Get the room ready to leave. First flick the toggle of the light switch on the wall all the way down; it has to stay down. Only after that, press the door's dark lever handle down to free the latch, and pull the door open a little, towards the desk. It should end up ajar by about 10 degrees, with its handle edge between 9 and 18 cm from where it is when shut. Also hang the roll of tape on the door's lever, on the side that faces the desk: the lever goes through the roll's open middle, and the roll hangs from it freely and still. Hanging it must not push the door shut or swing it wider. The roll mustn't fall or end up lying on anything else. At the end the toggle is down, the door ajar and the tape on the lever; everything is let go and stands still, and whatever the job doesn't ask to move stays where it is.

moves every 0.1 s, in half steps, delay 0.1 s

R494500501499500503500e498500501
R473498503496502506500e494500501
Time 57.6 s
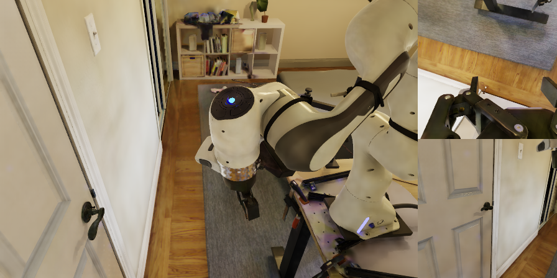C536 R523633364512596524531519407088e618527392

R441494506491506515500e488502503
R403488513484510524500e482502503
R366480527479514533500e472504506
R334468544476516541500e464504507
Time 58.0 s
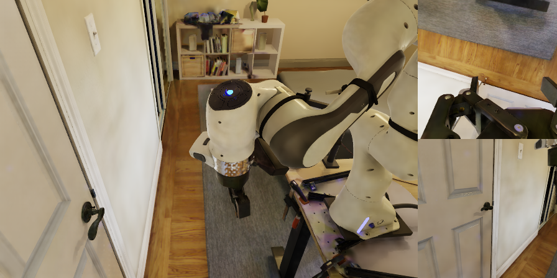C536 R515632365504598519528517405088e617528393

R310454560475518548500e457506512
R295438580474518555500e452508514
R286420604474520561500e450510520
R285402632478522566500e449510522
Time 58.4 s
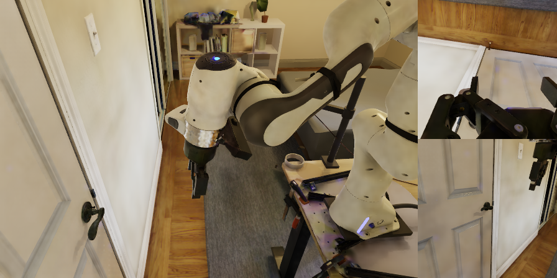C536 R482622376474596506512510401088e612528395

R292384660482524569500e448512527
R308368686488526573500e448514531
R369406635494516551500e460510524
R385398648496518552500e462512527
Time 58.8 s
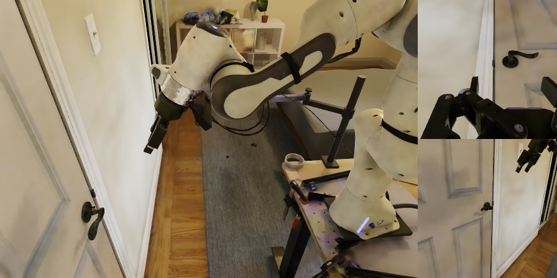C536 R454604403442581506495504400088e606529399

R395380665499518557500e462512532
R402354701502522565500e463514540
R424346727506526565500e463516545
R447348726512526562500e465516546
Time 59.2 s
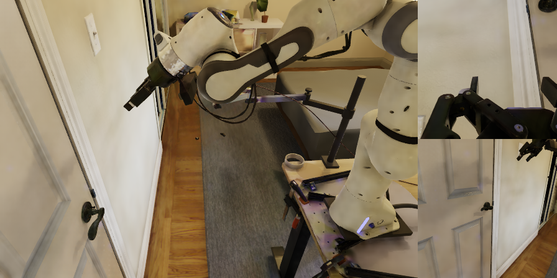C536 R441583431421559515482500402088e602531404

R471360704514524557500e469516544
R487378676514520548500e474514540
R500398646513516540500e478514534
R503420612513512531500e481512528
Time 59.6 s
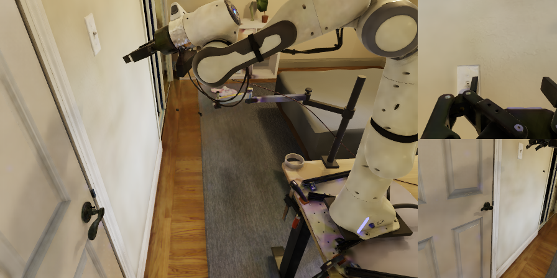C536 R439563461410534529469499405088e600532409

R501444574510508522500e485510520
R496470537507504512500e487506510
R493486514504500505500
R493492505
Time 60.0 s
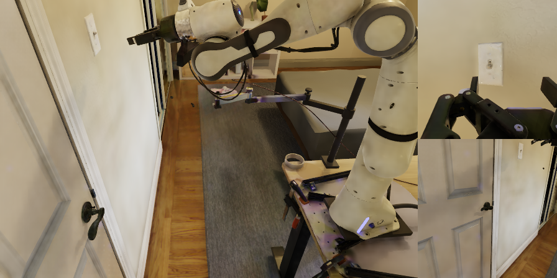C536 R440557470409525533465499406088e599533412

R493494505
R494496507
R496498506
R496500506
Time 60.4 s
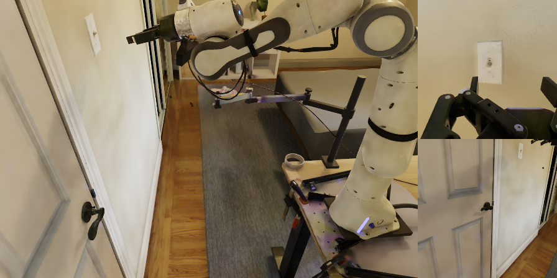C536 R440556470409525533466499406088e598533412

R497500503
hold
hold
hold
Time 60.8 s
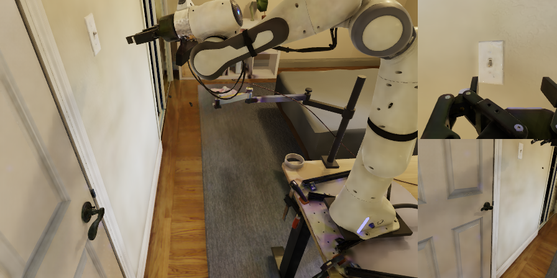C536 R439556470409524533466500406088e598534412

hold
hold
R490498507501500502460
R480498513502500504460
R454496529501498508460
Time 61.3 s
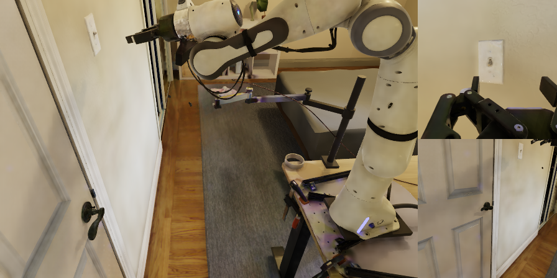C536 R439556470409524533466500406080e597534413

R431494541502496510460
R411492552504496514460
R401490558506494515460
R396488558507494517460
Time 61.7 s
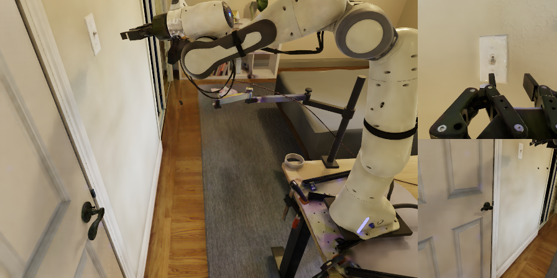C536 R431555475407520532467499406040e591539419

R394486557507492517465
R400484552506494515475
R406484549506494515485
R417488540507494510495
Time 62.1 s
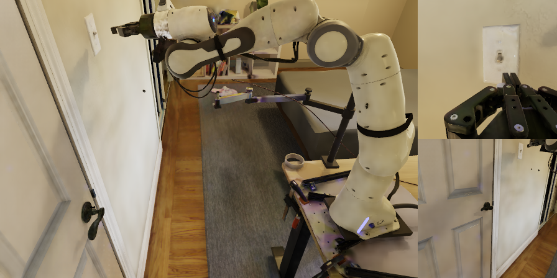C536 R417553484405511530469499405000e578551429

R425490533506494508500
R439492526505496507500
R450494520504496505500
R457496512
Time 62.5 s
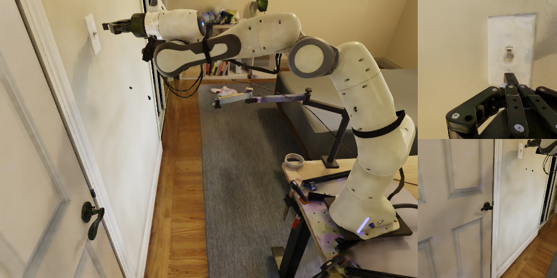C536 R410552490404505529471498404000e571562434

R462498503
R472500497
R478502490
R482504484505498496500
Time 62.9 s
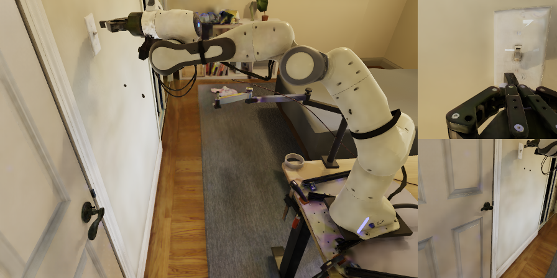C536 R407551493404504529471498404000e568568436

R482506479504496494500
R484508479504496494500
R484508479504496494500
R488508483
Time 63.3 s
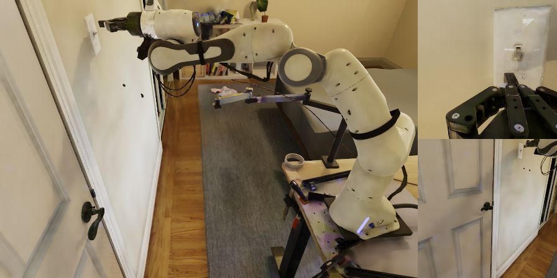C536 R406551492404504528472499404000e567569436

R493506488
R498504494
hold
hold
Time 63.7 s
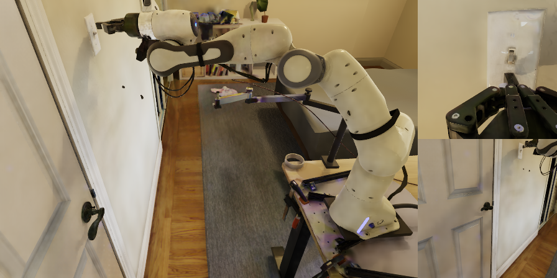C536 R405552490404505527473501404000e566570436

hold
hold
hold
hold
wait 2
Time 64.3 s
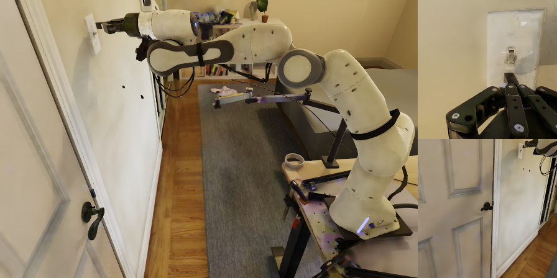C536 R405552490404505527473500404000e566570436

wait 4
R497500499
R494500501
R489500500
R485500500
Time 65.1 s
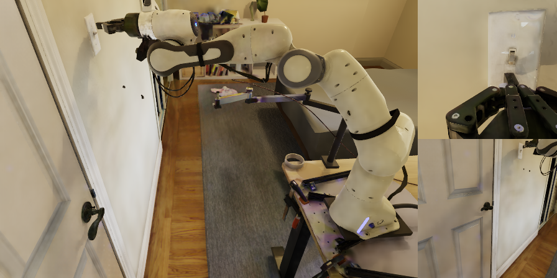C536 R405552490404505527473500404000e566570436

R483498501
R480498500
R480500500
R483502501
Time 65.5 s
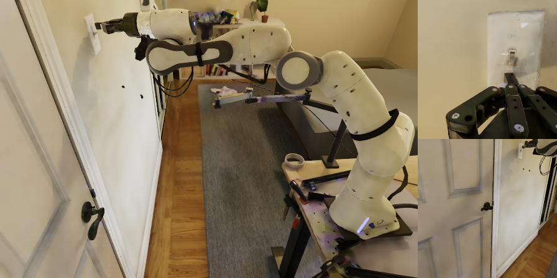C536 R403552490404506527473499404000e565572435

R485506500
R487508501
R490514502
R492516501
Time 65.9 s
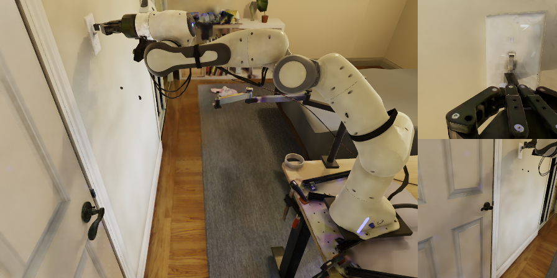C536 R402554490404506527473499404000e563574435

R494520501
R496522500
R496528500
R496536500
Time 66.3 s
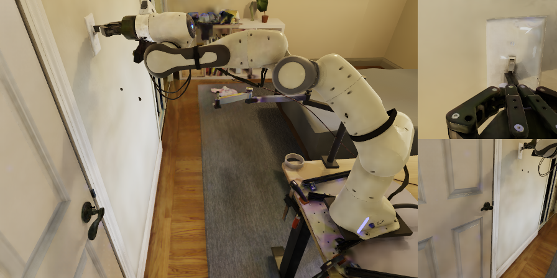C536 R402555491404506527473499404000e563575435

R496540500
R496544500
R494544501
R493542499
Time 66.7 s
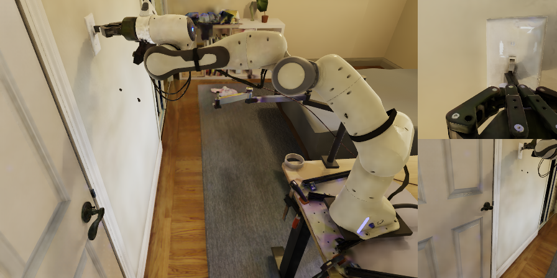C536 R402555491404504528472499404000e563575435

R493542499
R493542499
R493542499
R493542499
R493542499
R493542499
R493532499
R493522499
R493514499
R493504499
R493498499
R493492499
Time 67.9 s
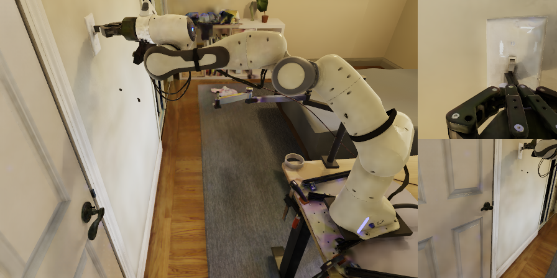C536 R402555491404504528472499404000e563575435

R493492499
R493492499
R493494499
R493496499
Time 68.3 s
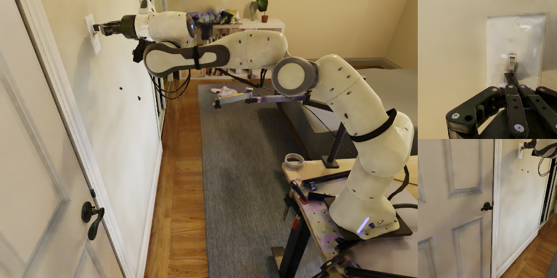C536 R402554491404506527472499404000e563575435

R493498499
R493500499
R495500498
R496500500
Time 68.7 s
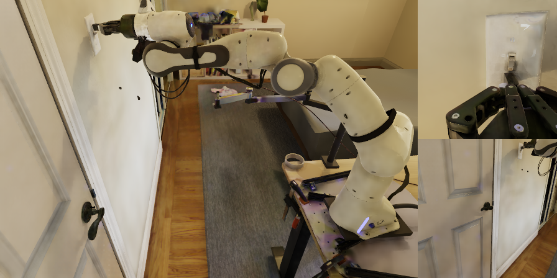C536 R401554490404506527473499404000e562576435

hold
hold
hold
hold
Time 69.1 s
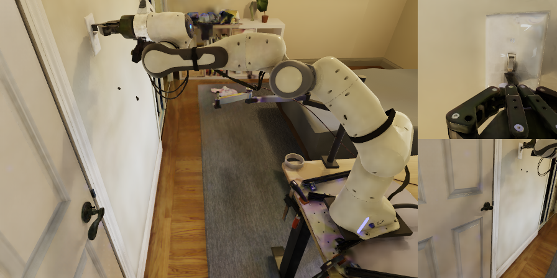C536 R401554490404505528472500404000e561577434

hold
hold
hold
R502506499
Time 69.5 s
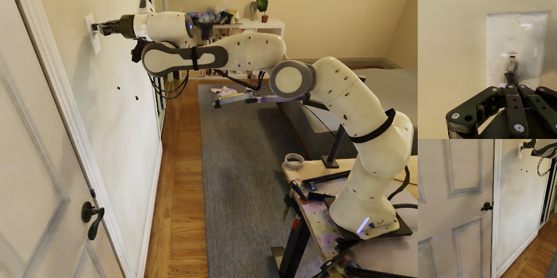C536 R401553491404505528472500404000e561578434

R504510498
R504516498
R504522500
R504526500
R506528499
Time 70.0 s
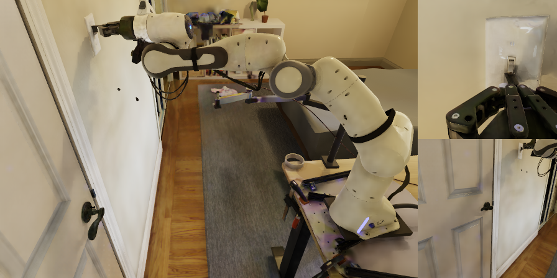C536 R401555490404505527473500404000e561578434

R506532499
R506538499
R504540500
R506536499
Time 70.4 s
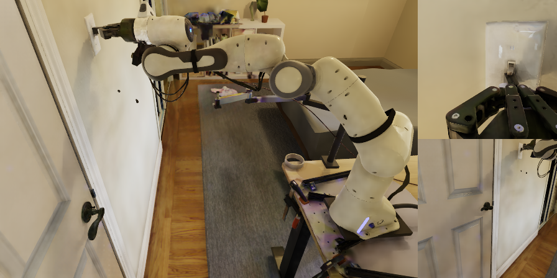C536 R401557490404505528472500404000e561578434

R507528501
R507524501
R505524502
R504524500
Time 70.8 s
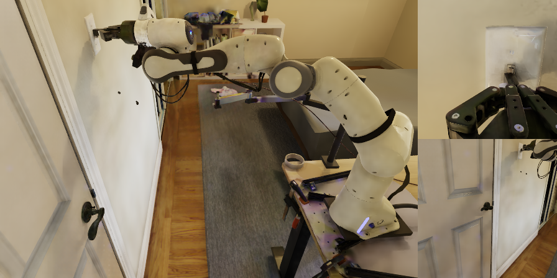C536 R401558490404504528472500404000e561578435

R504524500
R504524500
R504524500
R504522500
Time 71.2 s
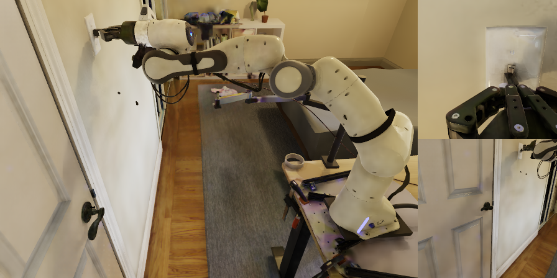C536 R401558491404503528472500404000e561578435

R502522499
R502522499498500494500
R499522498498500494500
R499520498498500494500
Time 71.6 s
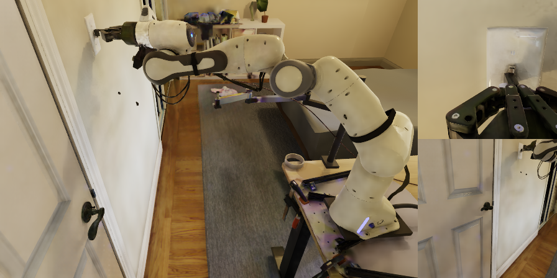C536 R401558491404503528472500404000e562577435

R509518496498500494500
R517516493498500494500
R543510484498500494500
R565502474498498494500
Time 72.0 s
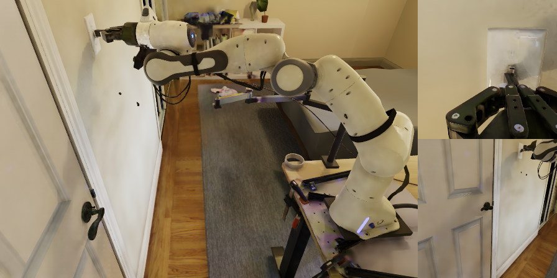C536 R402558491404502528472501404000e563575436

R584512442505490491500
R599520411515482489500
R587550369528470484514
R569582337539460479507
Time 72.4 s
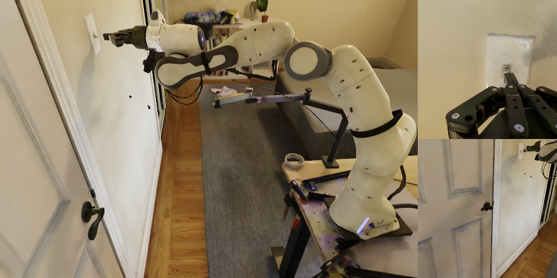C536 R412562484403504523477509403003e573563438

R555602324545456478509
R547606323547454482500
R542600329550452485508
R539590333551452487500
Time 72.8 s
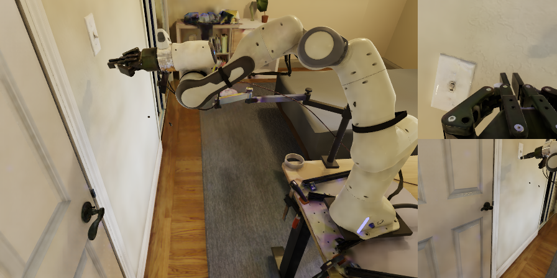C536 R418580463401512505499529404012e580558442

R536582341551452487508
R529580346552454489505
R524582348552454489508
R519584352552454489505e500530530
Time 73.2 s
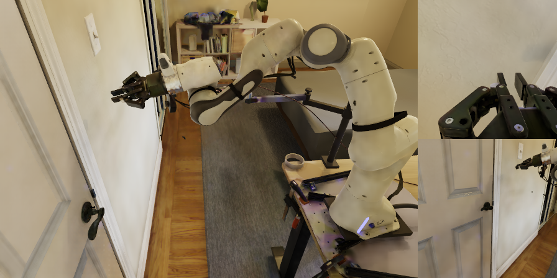C536 R424600435405525483528553420022e583558445

R517584353552454489508e499544544
R515582358551454491500
R515580363549454492507
R511580364549454492500
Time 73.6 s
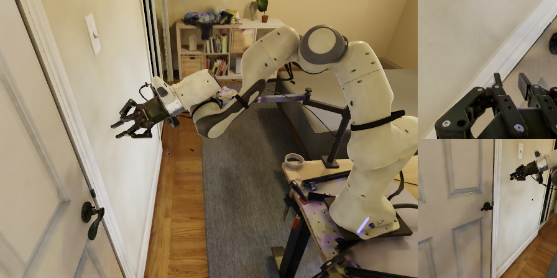C536 R429619411414542470552567446030e582563449

R509578370547454493507
R505576371545454494505
R502568384541458495507
R498560394540462496500
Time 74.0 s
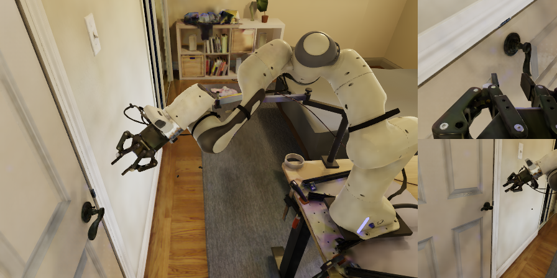C536 R433634392426555462566571474038e579570452

R491542419532472499500
R485524439527478501500
R479508461521484504500
R474502476519488505500
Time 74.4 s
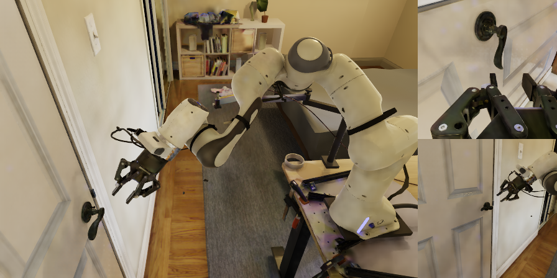C536 R437646376436565459572569497041e574574450

R469490494511494506500e481502482
R465480504508500508500
R462476512503502507500
R461472515503504507500
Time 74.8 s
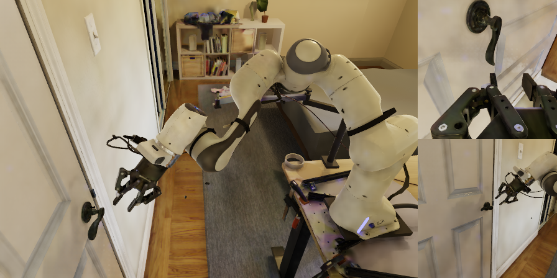C536 R438649372439568460573568505041e572574448

R462468514503504507500
R462468514501504508500
R469472509501504506500
R479482507
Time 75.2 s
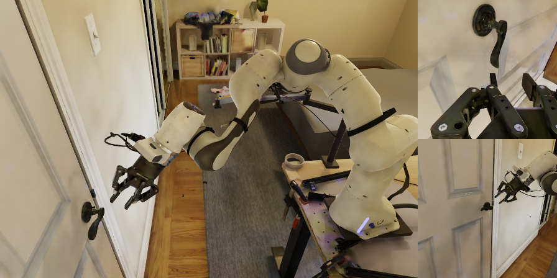C536 R435647374437567461571570505041e572574448

R490492502
hold
hold
R505500502
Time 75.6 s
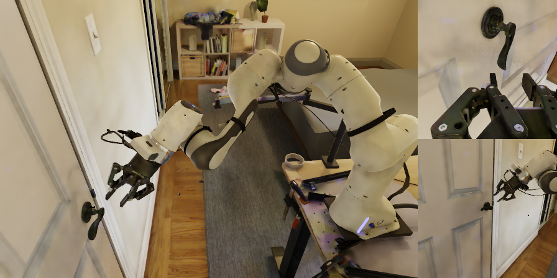C536 R433645374436566461571571504041e571575447

R504498500
R504498500
R504498500
R504500500
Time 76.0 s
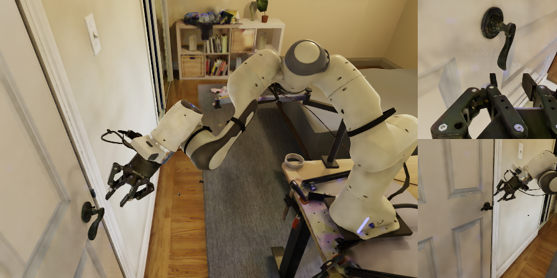C536 R433645374436566461570571504041e571575447

R504500500
R504500500
R504500500
R504500500
R504502500
R504500500
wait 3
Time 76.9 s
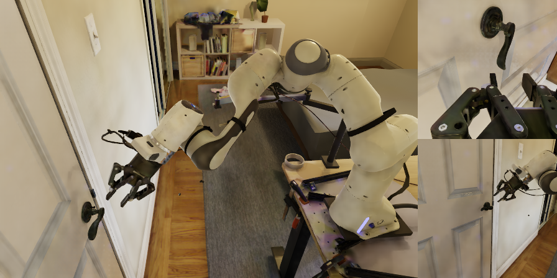C536 R433645374436566461570571505041e571574447

hold
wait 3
R491508493
R482518488
R458542474
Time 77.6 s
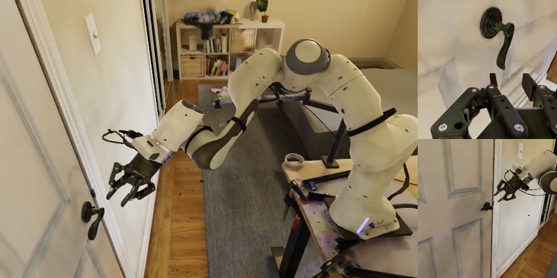C536 R434645374436566461571571504041e571574446

R434564463
R414576452
R404584445
R409584450
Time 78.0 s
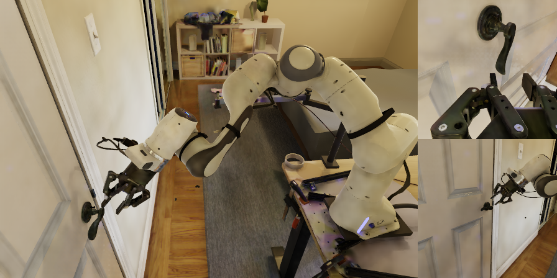C536 R428651370436567462571570505041e566578442

R415584459
R428576470e445592449
R438572477e454582454
R452560484
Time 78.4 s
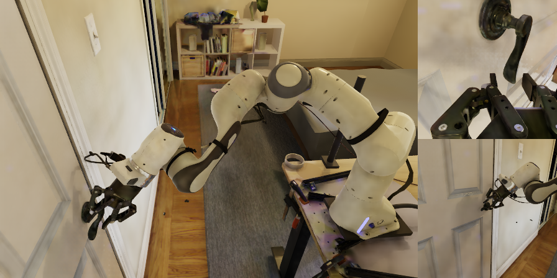C536 R418660364436566462571570503041e558588435

R461550486
R473542492
R481540495
R486540497504498498460
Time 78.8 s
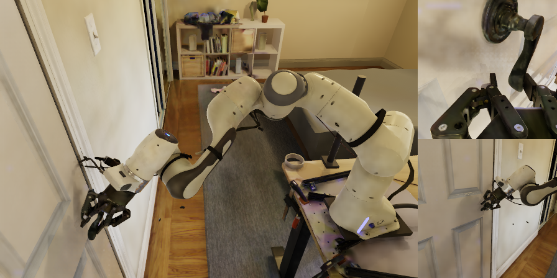C536 R415661363435566462570571502041e555591432

R488538497504498498460
R489538494504498498461
R486526493502498499471
R489516494500498500481e493524494
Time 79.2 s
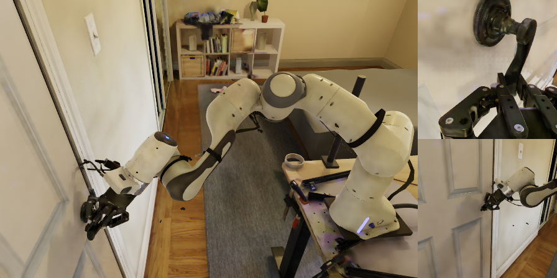C536 R415664363436567462571570504020e555593432

R489514494500500500481
R489514494500500500481
R489514494
R489514494
R489514494
R489514494
R487520495507500501490
R487524495516500502490
R488536497534500503490
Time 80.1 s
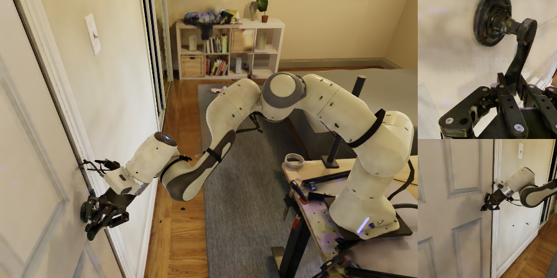C536 R415664363436567462571571505020e555592431

R488544498549502503490
R489550505562506502490
R489552509571508502490
R487552516573510503490
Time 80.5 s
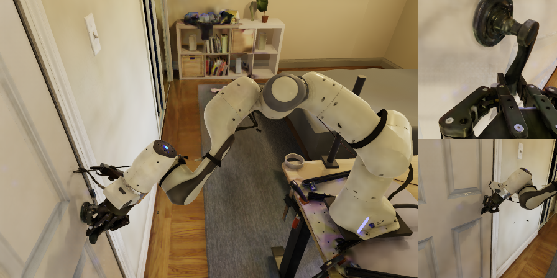C536 R415669363435572476568569524019e553588424

R489552520574510505490
R489548524572508506490
R489548529570508507490
R488546532567506508490
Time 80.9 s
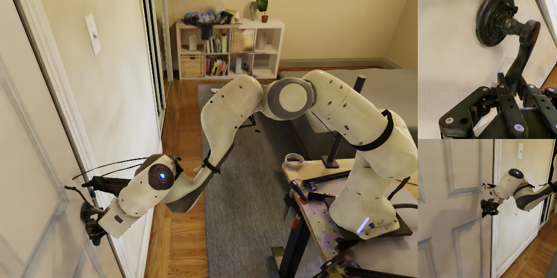C536 R415675366434575505568556547019e551583411

R488542533564506507490
R488536532553504507490
R489532529547504508490
R492528527535504506490e492524456
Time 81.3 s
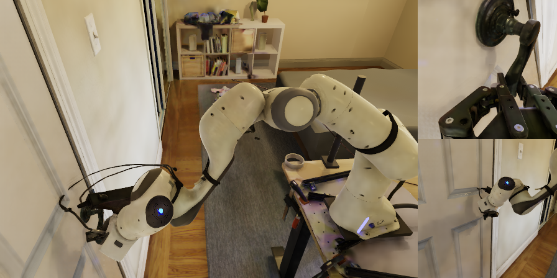C536 R414679369433568529567540562019e550584401

R493526525528502505490
R502522521519504505490
R510520518512504503490
R521520517510506502490
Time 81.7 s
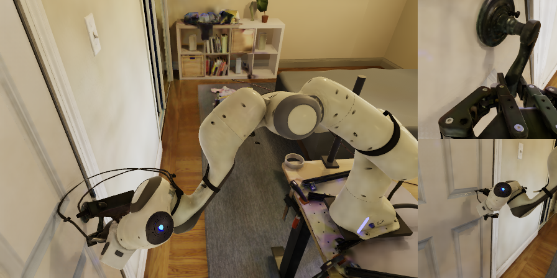C536 R414680370432564535567536565020e550584397

R534520518508506503490
R548520516505508502490
R564520516502510499490
R576518511492512497490
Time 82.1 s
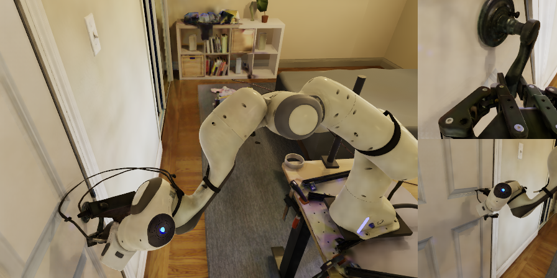C536 R415679369431564535568538563020e550582396

R586516507483512496490
R591510500470512496490
R595506492456510495490
R595502487446508495490
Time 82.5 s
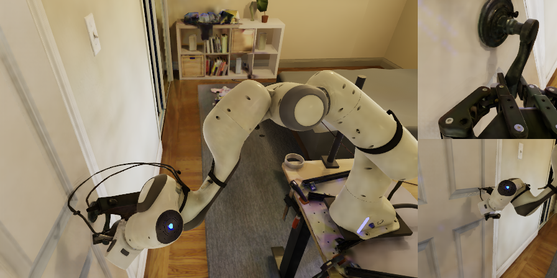C536 R421677368432566532570546555020e552577398

R596500485440508493490
R595498483439508494490
R595498483439508494490
R591498483439506494490
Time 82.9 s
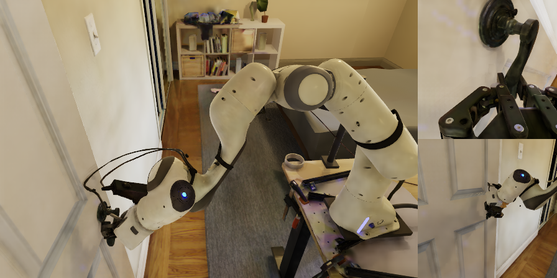C536 R427672364431572512570561536020e556569406

R588498482439506496490
R582498484442504497490e529472546
R576500485446502497490e524480544
R568502486455502498490
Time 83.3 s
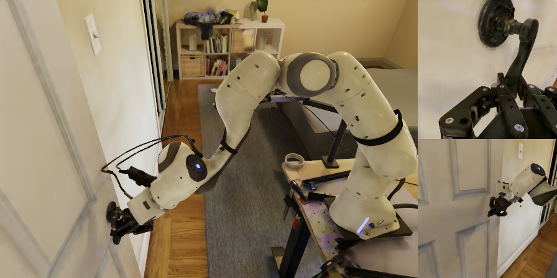C536 R433667363430571492570570512019e560565414

R562504486462500497490
R554508488470500496490
R547510488474500496490
R538514488483498496490
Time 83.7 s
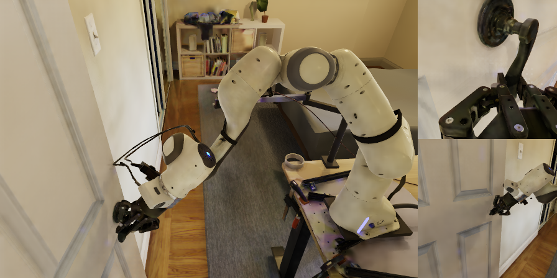C536 R438664362429568480569572498019e562564419

R530516489488498497490
R524516490489500496490
R522514490491500495490
R520514491491500495490
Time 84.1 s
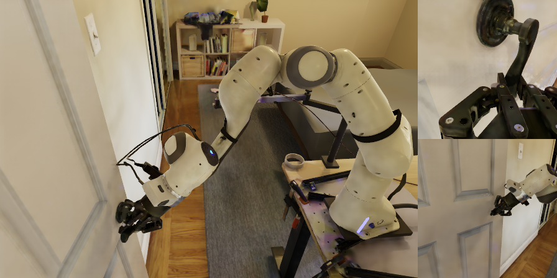C536 R439664362429567477569572497019e563564422

R520514491491500495490
R520514491492500497490
R518514492494500496490
R514514492
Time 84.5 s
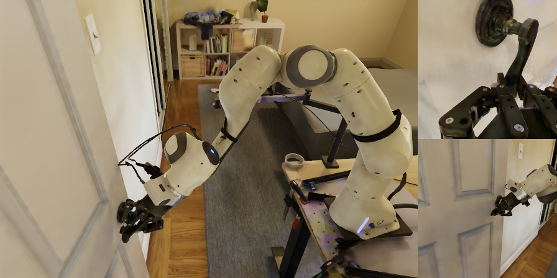C536 R441664362429567476570572495019e563565423

R508514494
R506514493
R506514493
R504514494
R503508497
R502502499
R502502499501500497525
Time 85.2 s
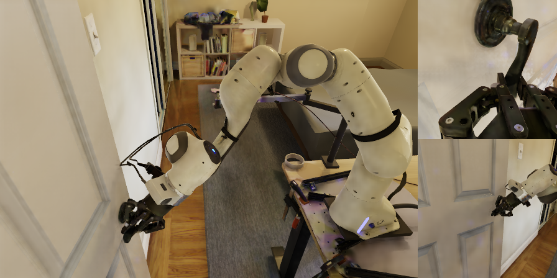C536 R442664361430567475570571494019e563565423

R502502499501500497525
R502502499501500497525
R496500506503500501516
R490494511505500502507
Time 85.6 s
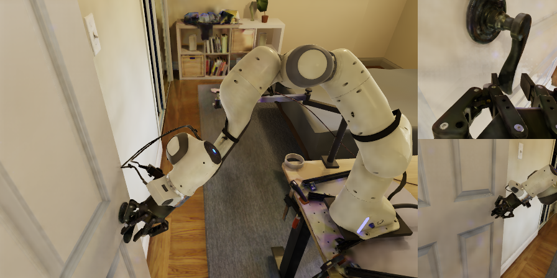C536 R443666360431568473571570492041e563565424

R488492512506500504500
R489490509506500504500
R490490507506500504500
R491490504505498502500
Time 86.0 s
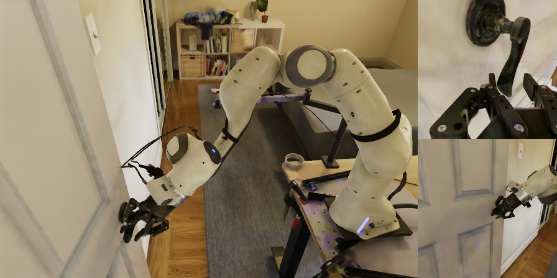C536 R443666361431567474571570492044e563565423

R494494502
R498496501
R501496497
R510492502
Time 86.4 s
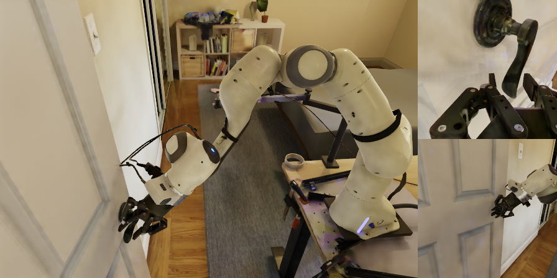C536 R442665361430567475571571494044e563564423

R518486505
R541468515
R564450522
R589436549500508496500
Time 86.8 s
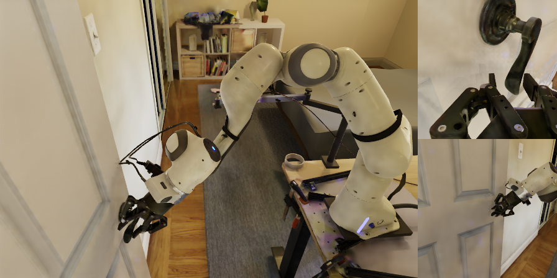C536 R443661362430567474570571496044e566560422

R605428572502514495500
R600456616508528488500
R591484650514540483500
R579514673519550479500
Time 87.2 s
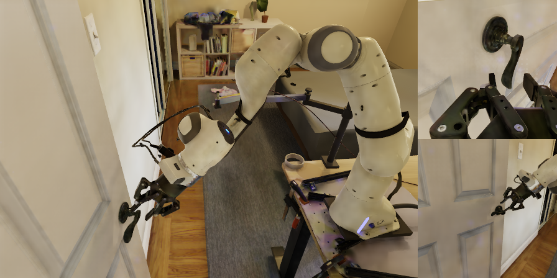C536 R453653376431570483572569490044e576549421

R572530680523554477500
R575540679524554474500
R582544674525552472500
R596546666522550471495
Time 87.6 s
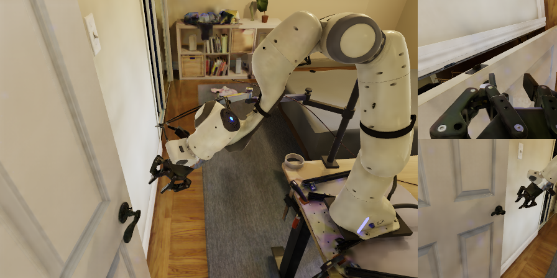C536 R459656402436577506574563477044e584542418

R605546662521548469495
R618544658521548467500
R625544653518546466500
R636542644516546467500
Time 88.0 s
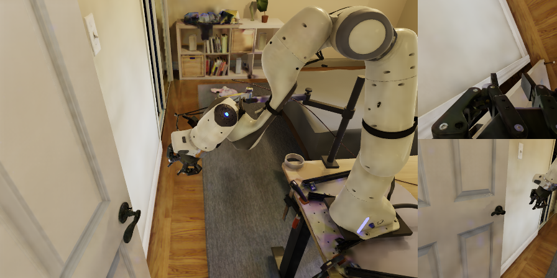C536 R471661428453583530574556463039e590538417

R641542635515544465500
R652542624513544464500
R657540615510544463500
R664540603507544462500
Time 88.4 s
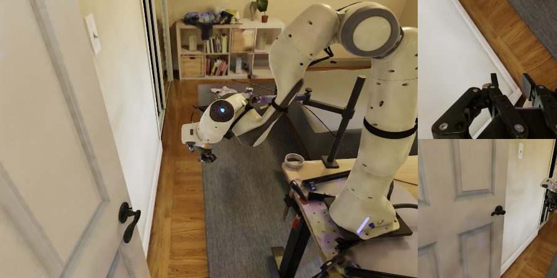C536 R490666451476586545571548448039e594536417

R671540594506544463500
R678538578503544462500
R684538567499544461500
R689536549496544460495
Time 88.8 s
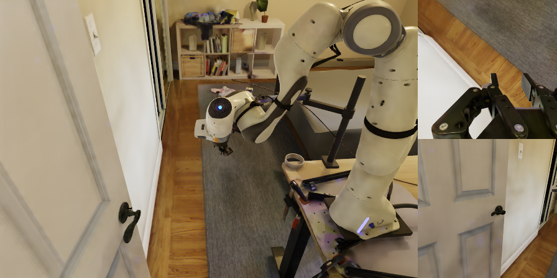C536 R515671468504586551562537431039e597535418

R692536537492544462495
R696536520488546462495
R697536506486548462500
R697534493483548461500
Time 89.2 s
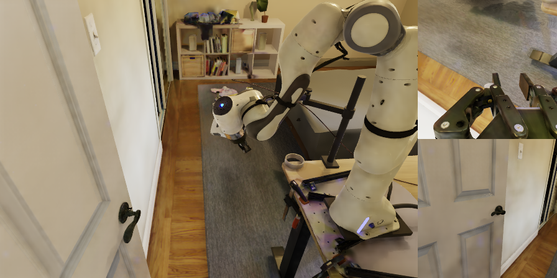C536 R546677476535584541545523413033e599535420

R695532483481548462500
R681530476480544465500
R666530472480542469500
R638528471480534474500
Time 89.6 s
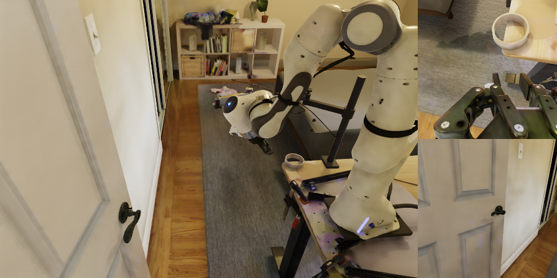C536 R574680475557579522523510403033e601535423

R615526470482528477500
R582522473486520482500
R558520477487512486500
R533516481491506489500
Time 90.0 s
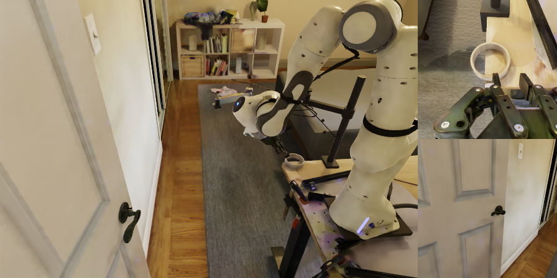C536 R588682473565575509509504400033e603535425

R520512485492502492500
R512510488492498492500
R510510489493498494500
R509510490493498494500
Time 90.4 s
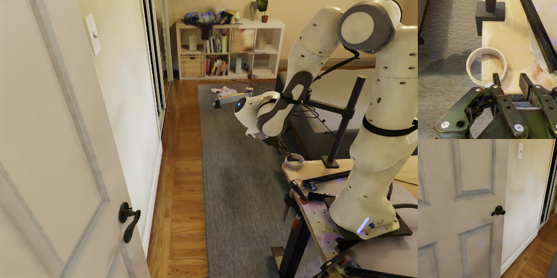C536 R590682472566575507508503400033e602536426

R509510490493498494500
R507510491494498496500
R504508494
R499504498e491504500
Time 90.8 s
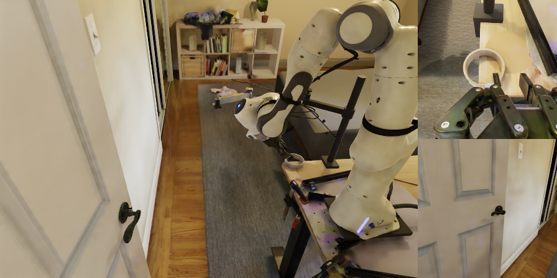C536 R591683471567574506508500400033e602536427

Re492502497
R497498503
R495498504
R497498503
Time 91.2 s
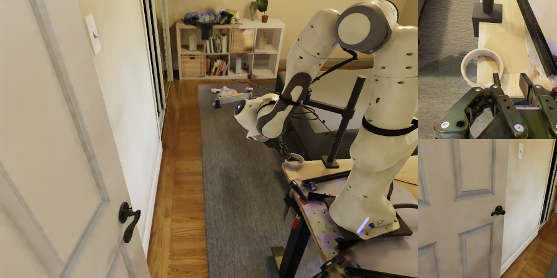C536 R591684471568573505509499400033e601537427

hold
hold
hold
hold
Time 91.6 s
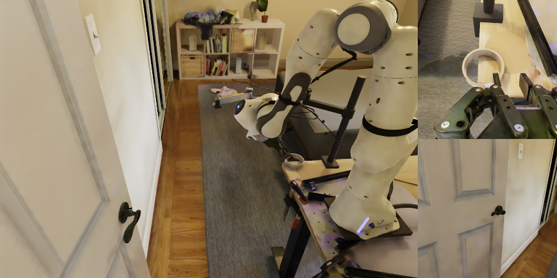C536 R591684471568573506509500400033e601537427

hold
R511510500
R523520503
R545540504
R561558506
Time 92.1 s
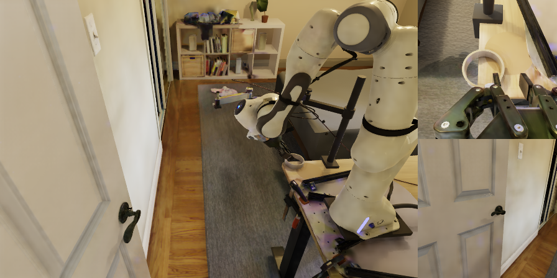C536 R593685471568573505507499400033e601537428

R564568507
R559572505
R545566502
R533560501
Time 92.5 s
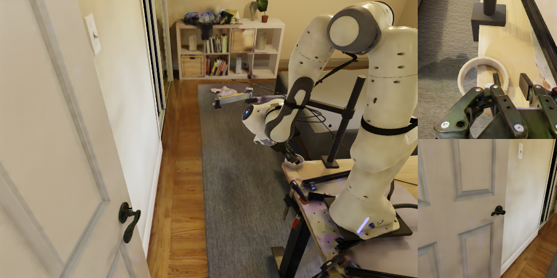C536 R601692472568573504508497400033e600539432

R520546502
R513536501507500501500
R507524501507500501500
R503518503505500502500
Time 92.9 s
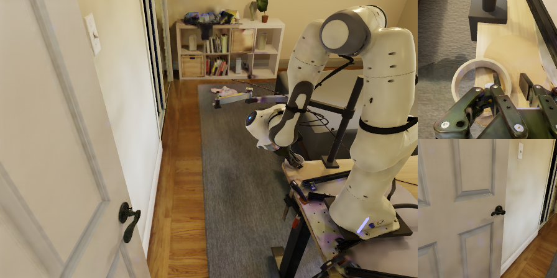C536 R604697472569573504508497400033e599542436

R502514506505500502500
R501512506505500502500
R501512506505500502500
R501512506505500502500
R502512504
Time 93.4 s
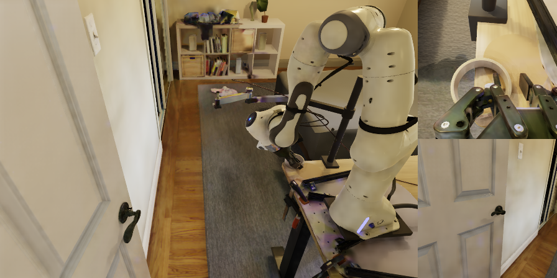C536 R604698472568573505509498400033e598542437

R501508502
R500506500
hold
R496498500
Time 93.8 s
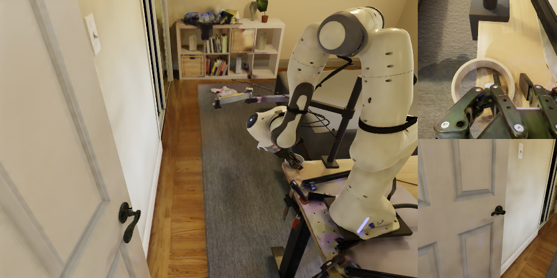C536 R605699472568573505508499400033e598543438

R496498500
hold
hold
hold
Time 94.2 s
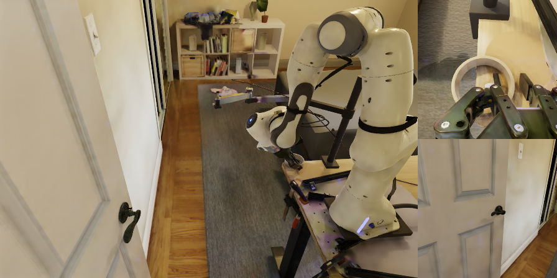C536 R604699472568573505508500400033e598543438

hold
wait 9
R502498499500500500467
R502498499500500500467
R502498499500500500470
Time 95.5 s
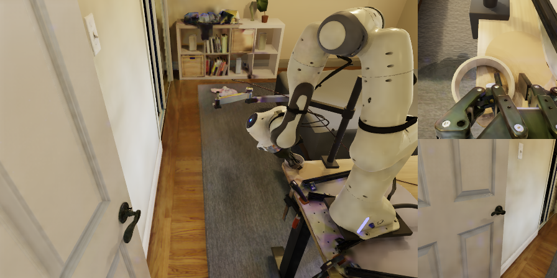C536 R604699472568573505508500400025e598543438

R502498499500500500480
R502498499500500500490
R502498499500500500492
R502498499500500500493
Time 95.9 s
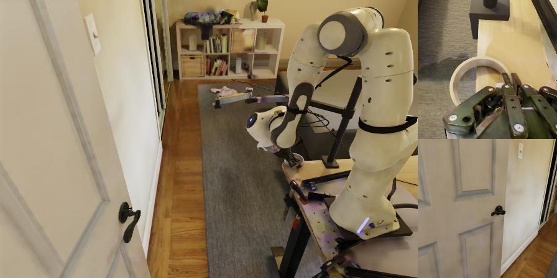C536 R605699472568573505508500400008e598543437

R502498499500500500493
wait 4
R499486498
R495476498
R485444496
R474416491499498503493
R435400476494488511493
R399392463489478520493
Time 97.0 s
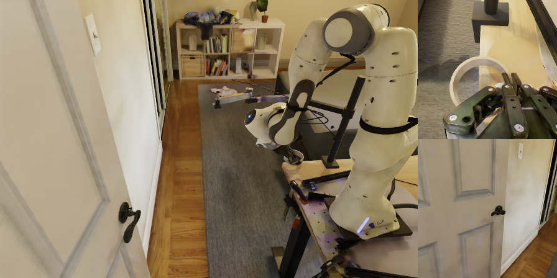C536 R602693473568573506508501400008e601540433

R363416446485468531493
R343442435483460536493
R334468424483456540493
R328488420480454544493
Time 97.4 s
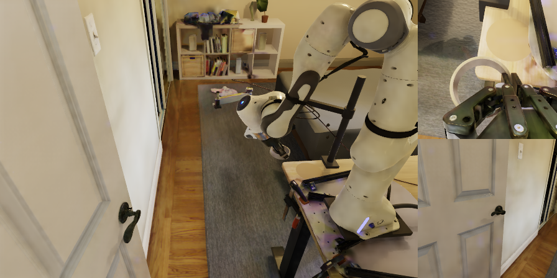C536 R582681467556582511523497403008e605533420

R330496414478454544493
R330496410477454543493
R334494404479456542493
R336494397479456542493
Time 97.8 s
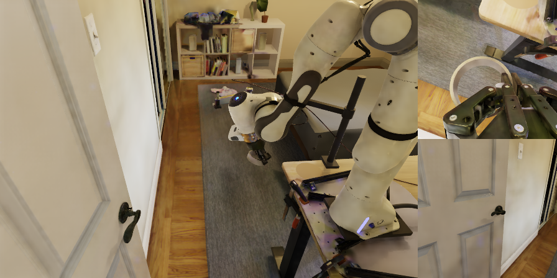C536 R556680454535593513545496411008e606531413

R338492387479456542493
R342490381479456542493
R346490375480458544493
R350490371480458544493
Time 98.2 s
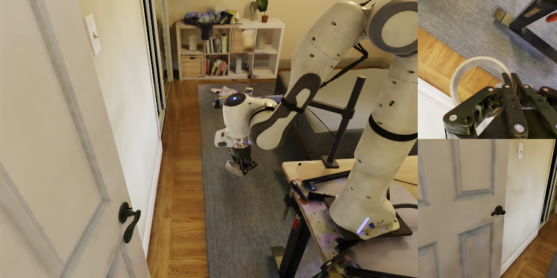C536 R531679435510599508566500425008e604531408

R358492363480458544493
R364496356479458542493
R371500349477460543493
R375502343476462541493
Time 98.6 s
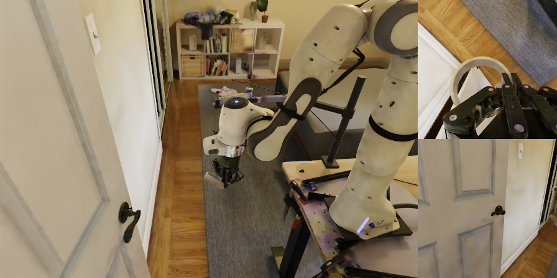C536 R514676417490600501578508438007e602531407

R382502338477462543493
R385500334477462543493
R390498327475464543493
R395498323473464544493
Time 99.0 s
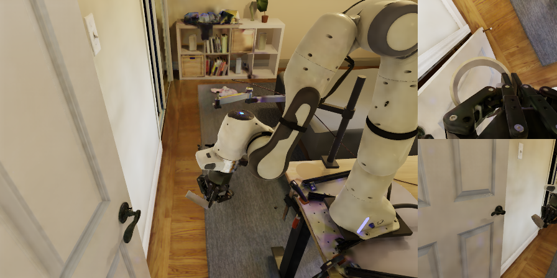C536 R499675393471595489586521454007e596534408

R406498318472466547493
R414498315472466547493
R416500321473468544493
R413500329475470543493
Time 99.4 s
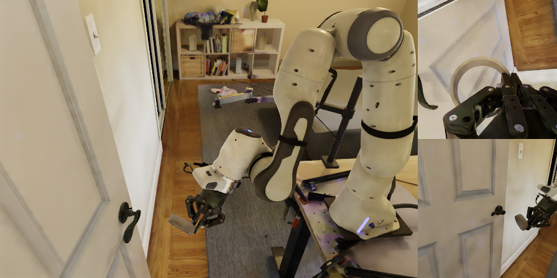C536 R488672366454584471587536466007e585540411

R398502359478476536493
R383504390482480529493e394600513
R375506428488488523493
R374508454492492517493
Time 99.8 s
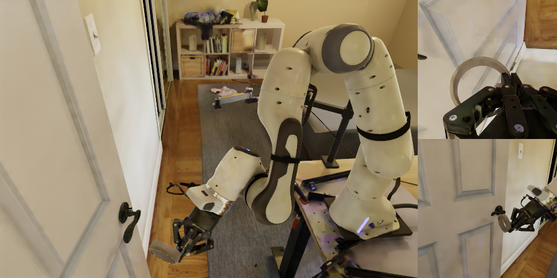C536 R477670344446573457584547473007e573549412

R389510474496496511493
R405514482498498505493
R427516488
R446518491
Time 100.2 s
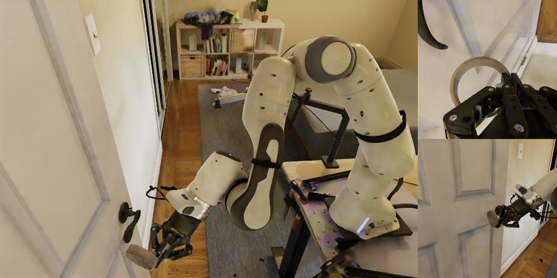C536 R462668340443568454582550473007e566557413

R465520494
R477522497
R484522498
R487522499
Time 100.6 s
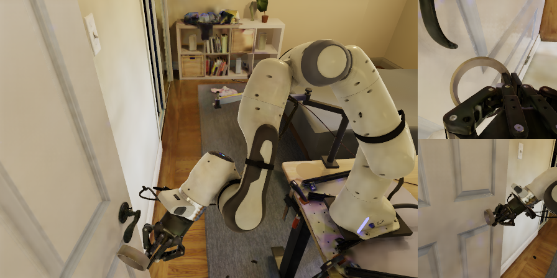C536 R459668340443568454582550473007e565558412

R488522498
R488522498
R488520498
R492514497
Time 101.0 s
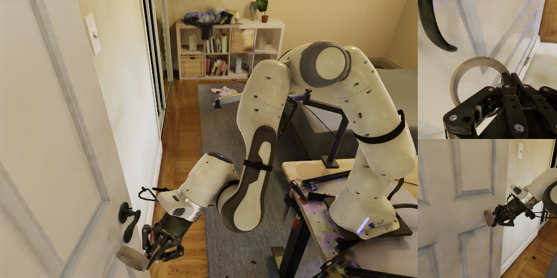C536 R459669340443568454582550473007e564559412

R495506498
hold
hold
hold
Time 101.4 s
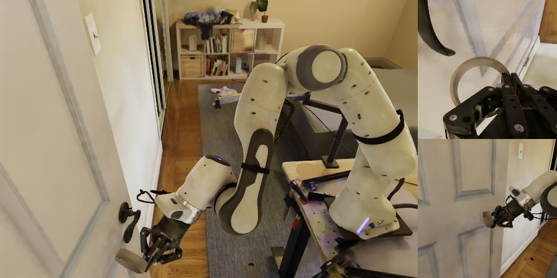C536 R458671339443568454582551474007e563561412

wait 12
R504500500
R504500500
hold
hold
hold
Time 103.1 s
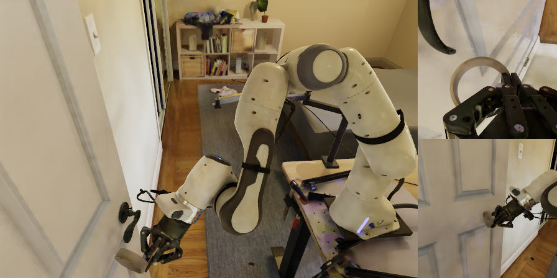C536 R458670339443568454582551474007e563560412

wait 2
R494500507
R490500511
R476502526
R466500537
R461500550
R461502556
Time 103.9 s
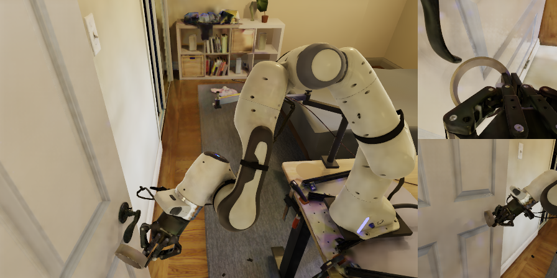C536 R456671344443569455582550474007e564560414

R472506560
R482508558
R488510558495496504493
R494512557495496504493
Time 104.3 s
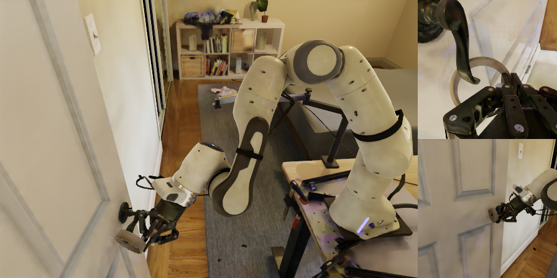C536 R454670354443570456582550474007e565561421

R496516552495496504493
R496518547495498504493
R491524530495498504493
R489528516495496504493
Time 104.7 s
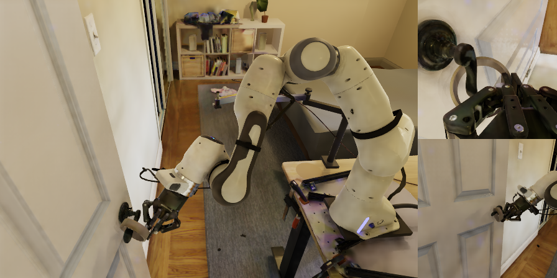C536 R454673365443570456582550473007e567563429

R487524501495496504493
R485520496495496504493
R480512494495498504493
R478506494496498506493
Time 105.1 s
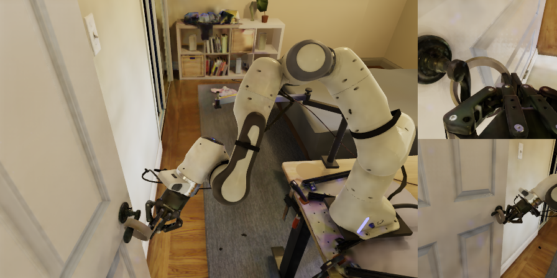C536 R455676366444570455583549474007e567565432

R478504494496498506493
R478502494496498506493
R481502495496498506522
R481502495496498506522
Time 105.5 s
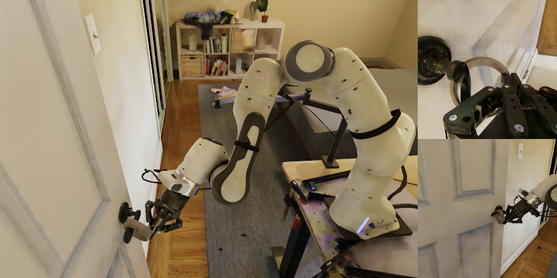C536 R455676366444570455583550474008e566566432

R481502495495500504522
R486502497497500503512
R491500500
hold
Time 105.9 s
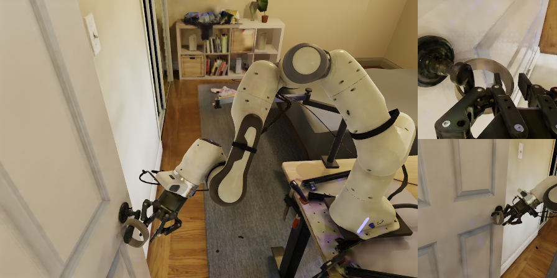C536 R453677366443568454582551474030e565568433

hold
R502496499
R504498498
R504498500
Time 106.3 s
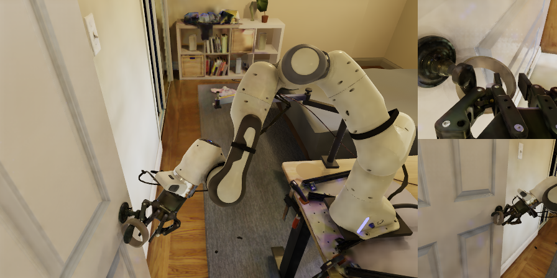C536 R452676366443568454582551474030e565569434

R504500500
R504500500
R509498507
R512494512
R521488528
R528482540
R545466553
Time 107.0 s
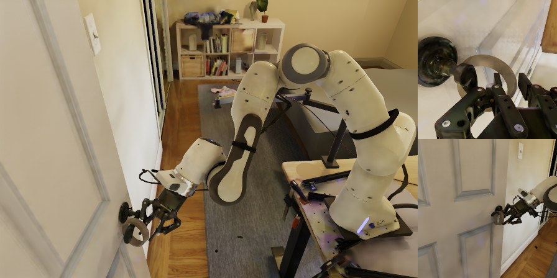C536 R453675367442567453581551473030e567568436

R558452558
R575430563503500497525
R590416566505498496525
R595420563506498493540
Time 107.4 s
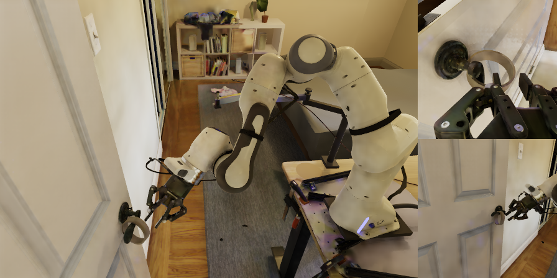C536 R459666375440564452580553471042e577564444

R593430560508498492537
R578454545509498490536
R561472530509500490526
R540490517507500491517
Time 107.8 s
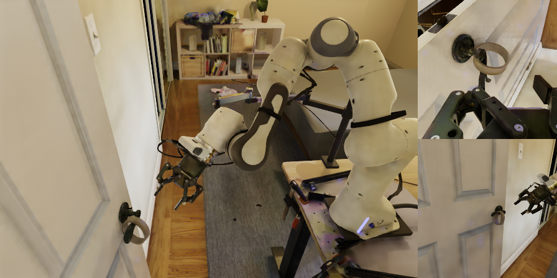C536 R468656382441564452580553472075e589558450

R524498509506500493508
R516502506506502493500
R509504507506502493500
R508502508506502493500
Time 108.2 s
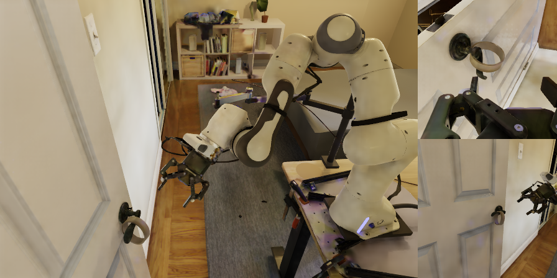C536 R471655383442565452581553473087e593556450

R507500510506502493500
R504500509504502494500
R503498507503504497500
R502500506
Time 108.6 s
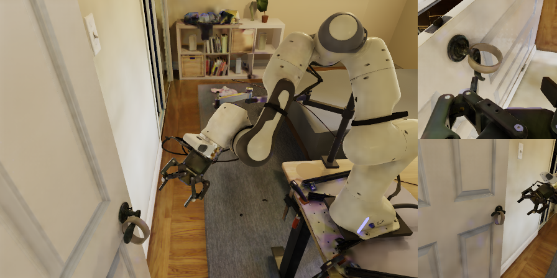C536 R471655383443567453582552474087e593554449

hold
hold
hold
hold
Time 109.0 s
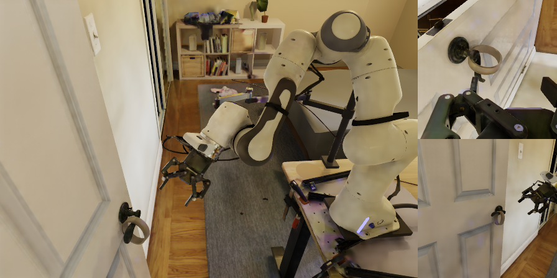C536 R472655384443568454582551474087e593553448

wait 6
R497498497
R497498497
R497498497
R497498497
R497498497
hold
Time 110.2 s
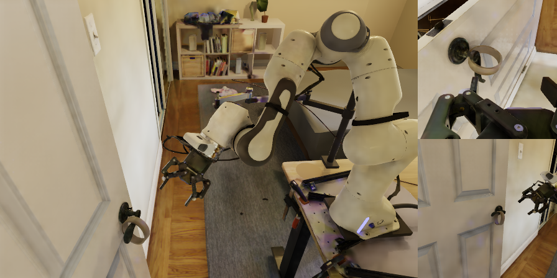C536 R472655384443568454582551473087e593553448

done
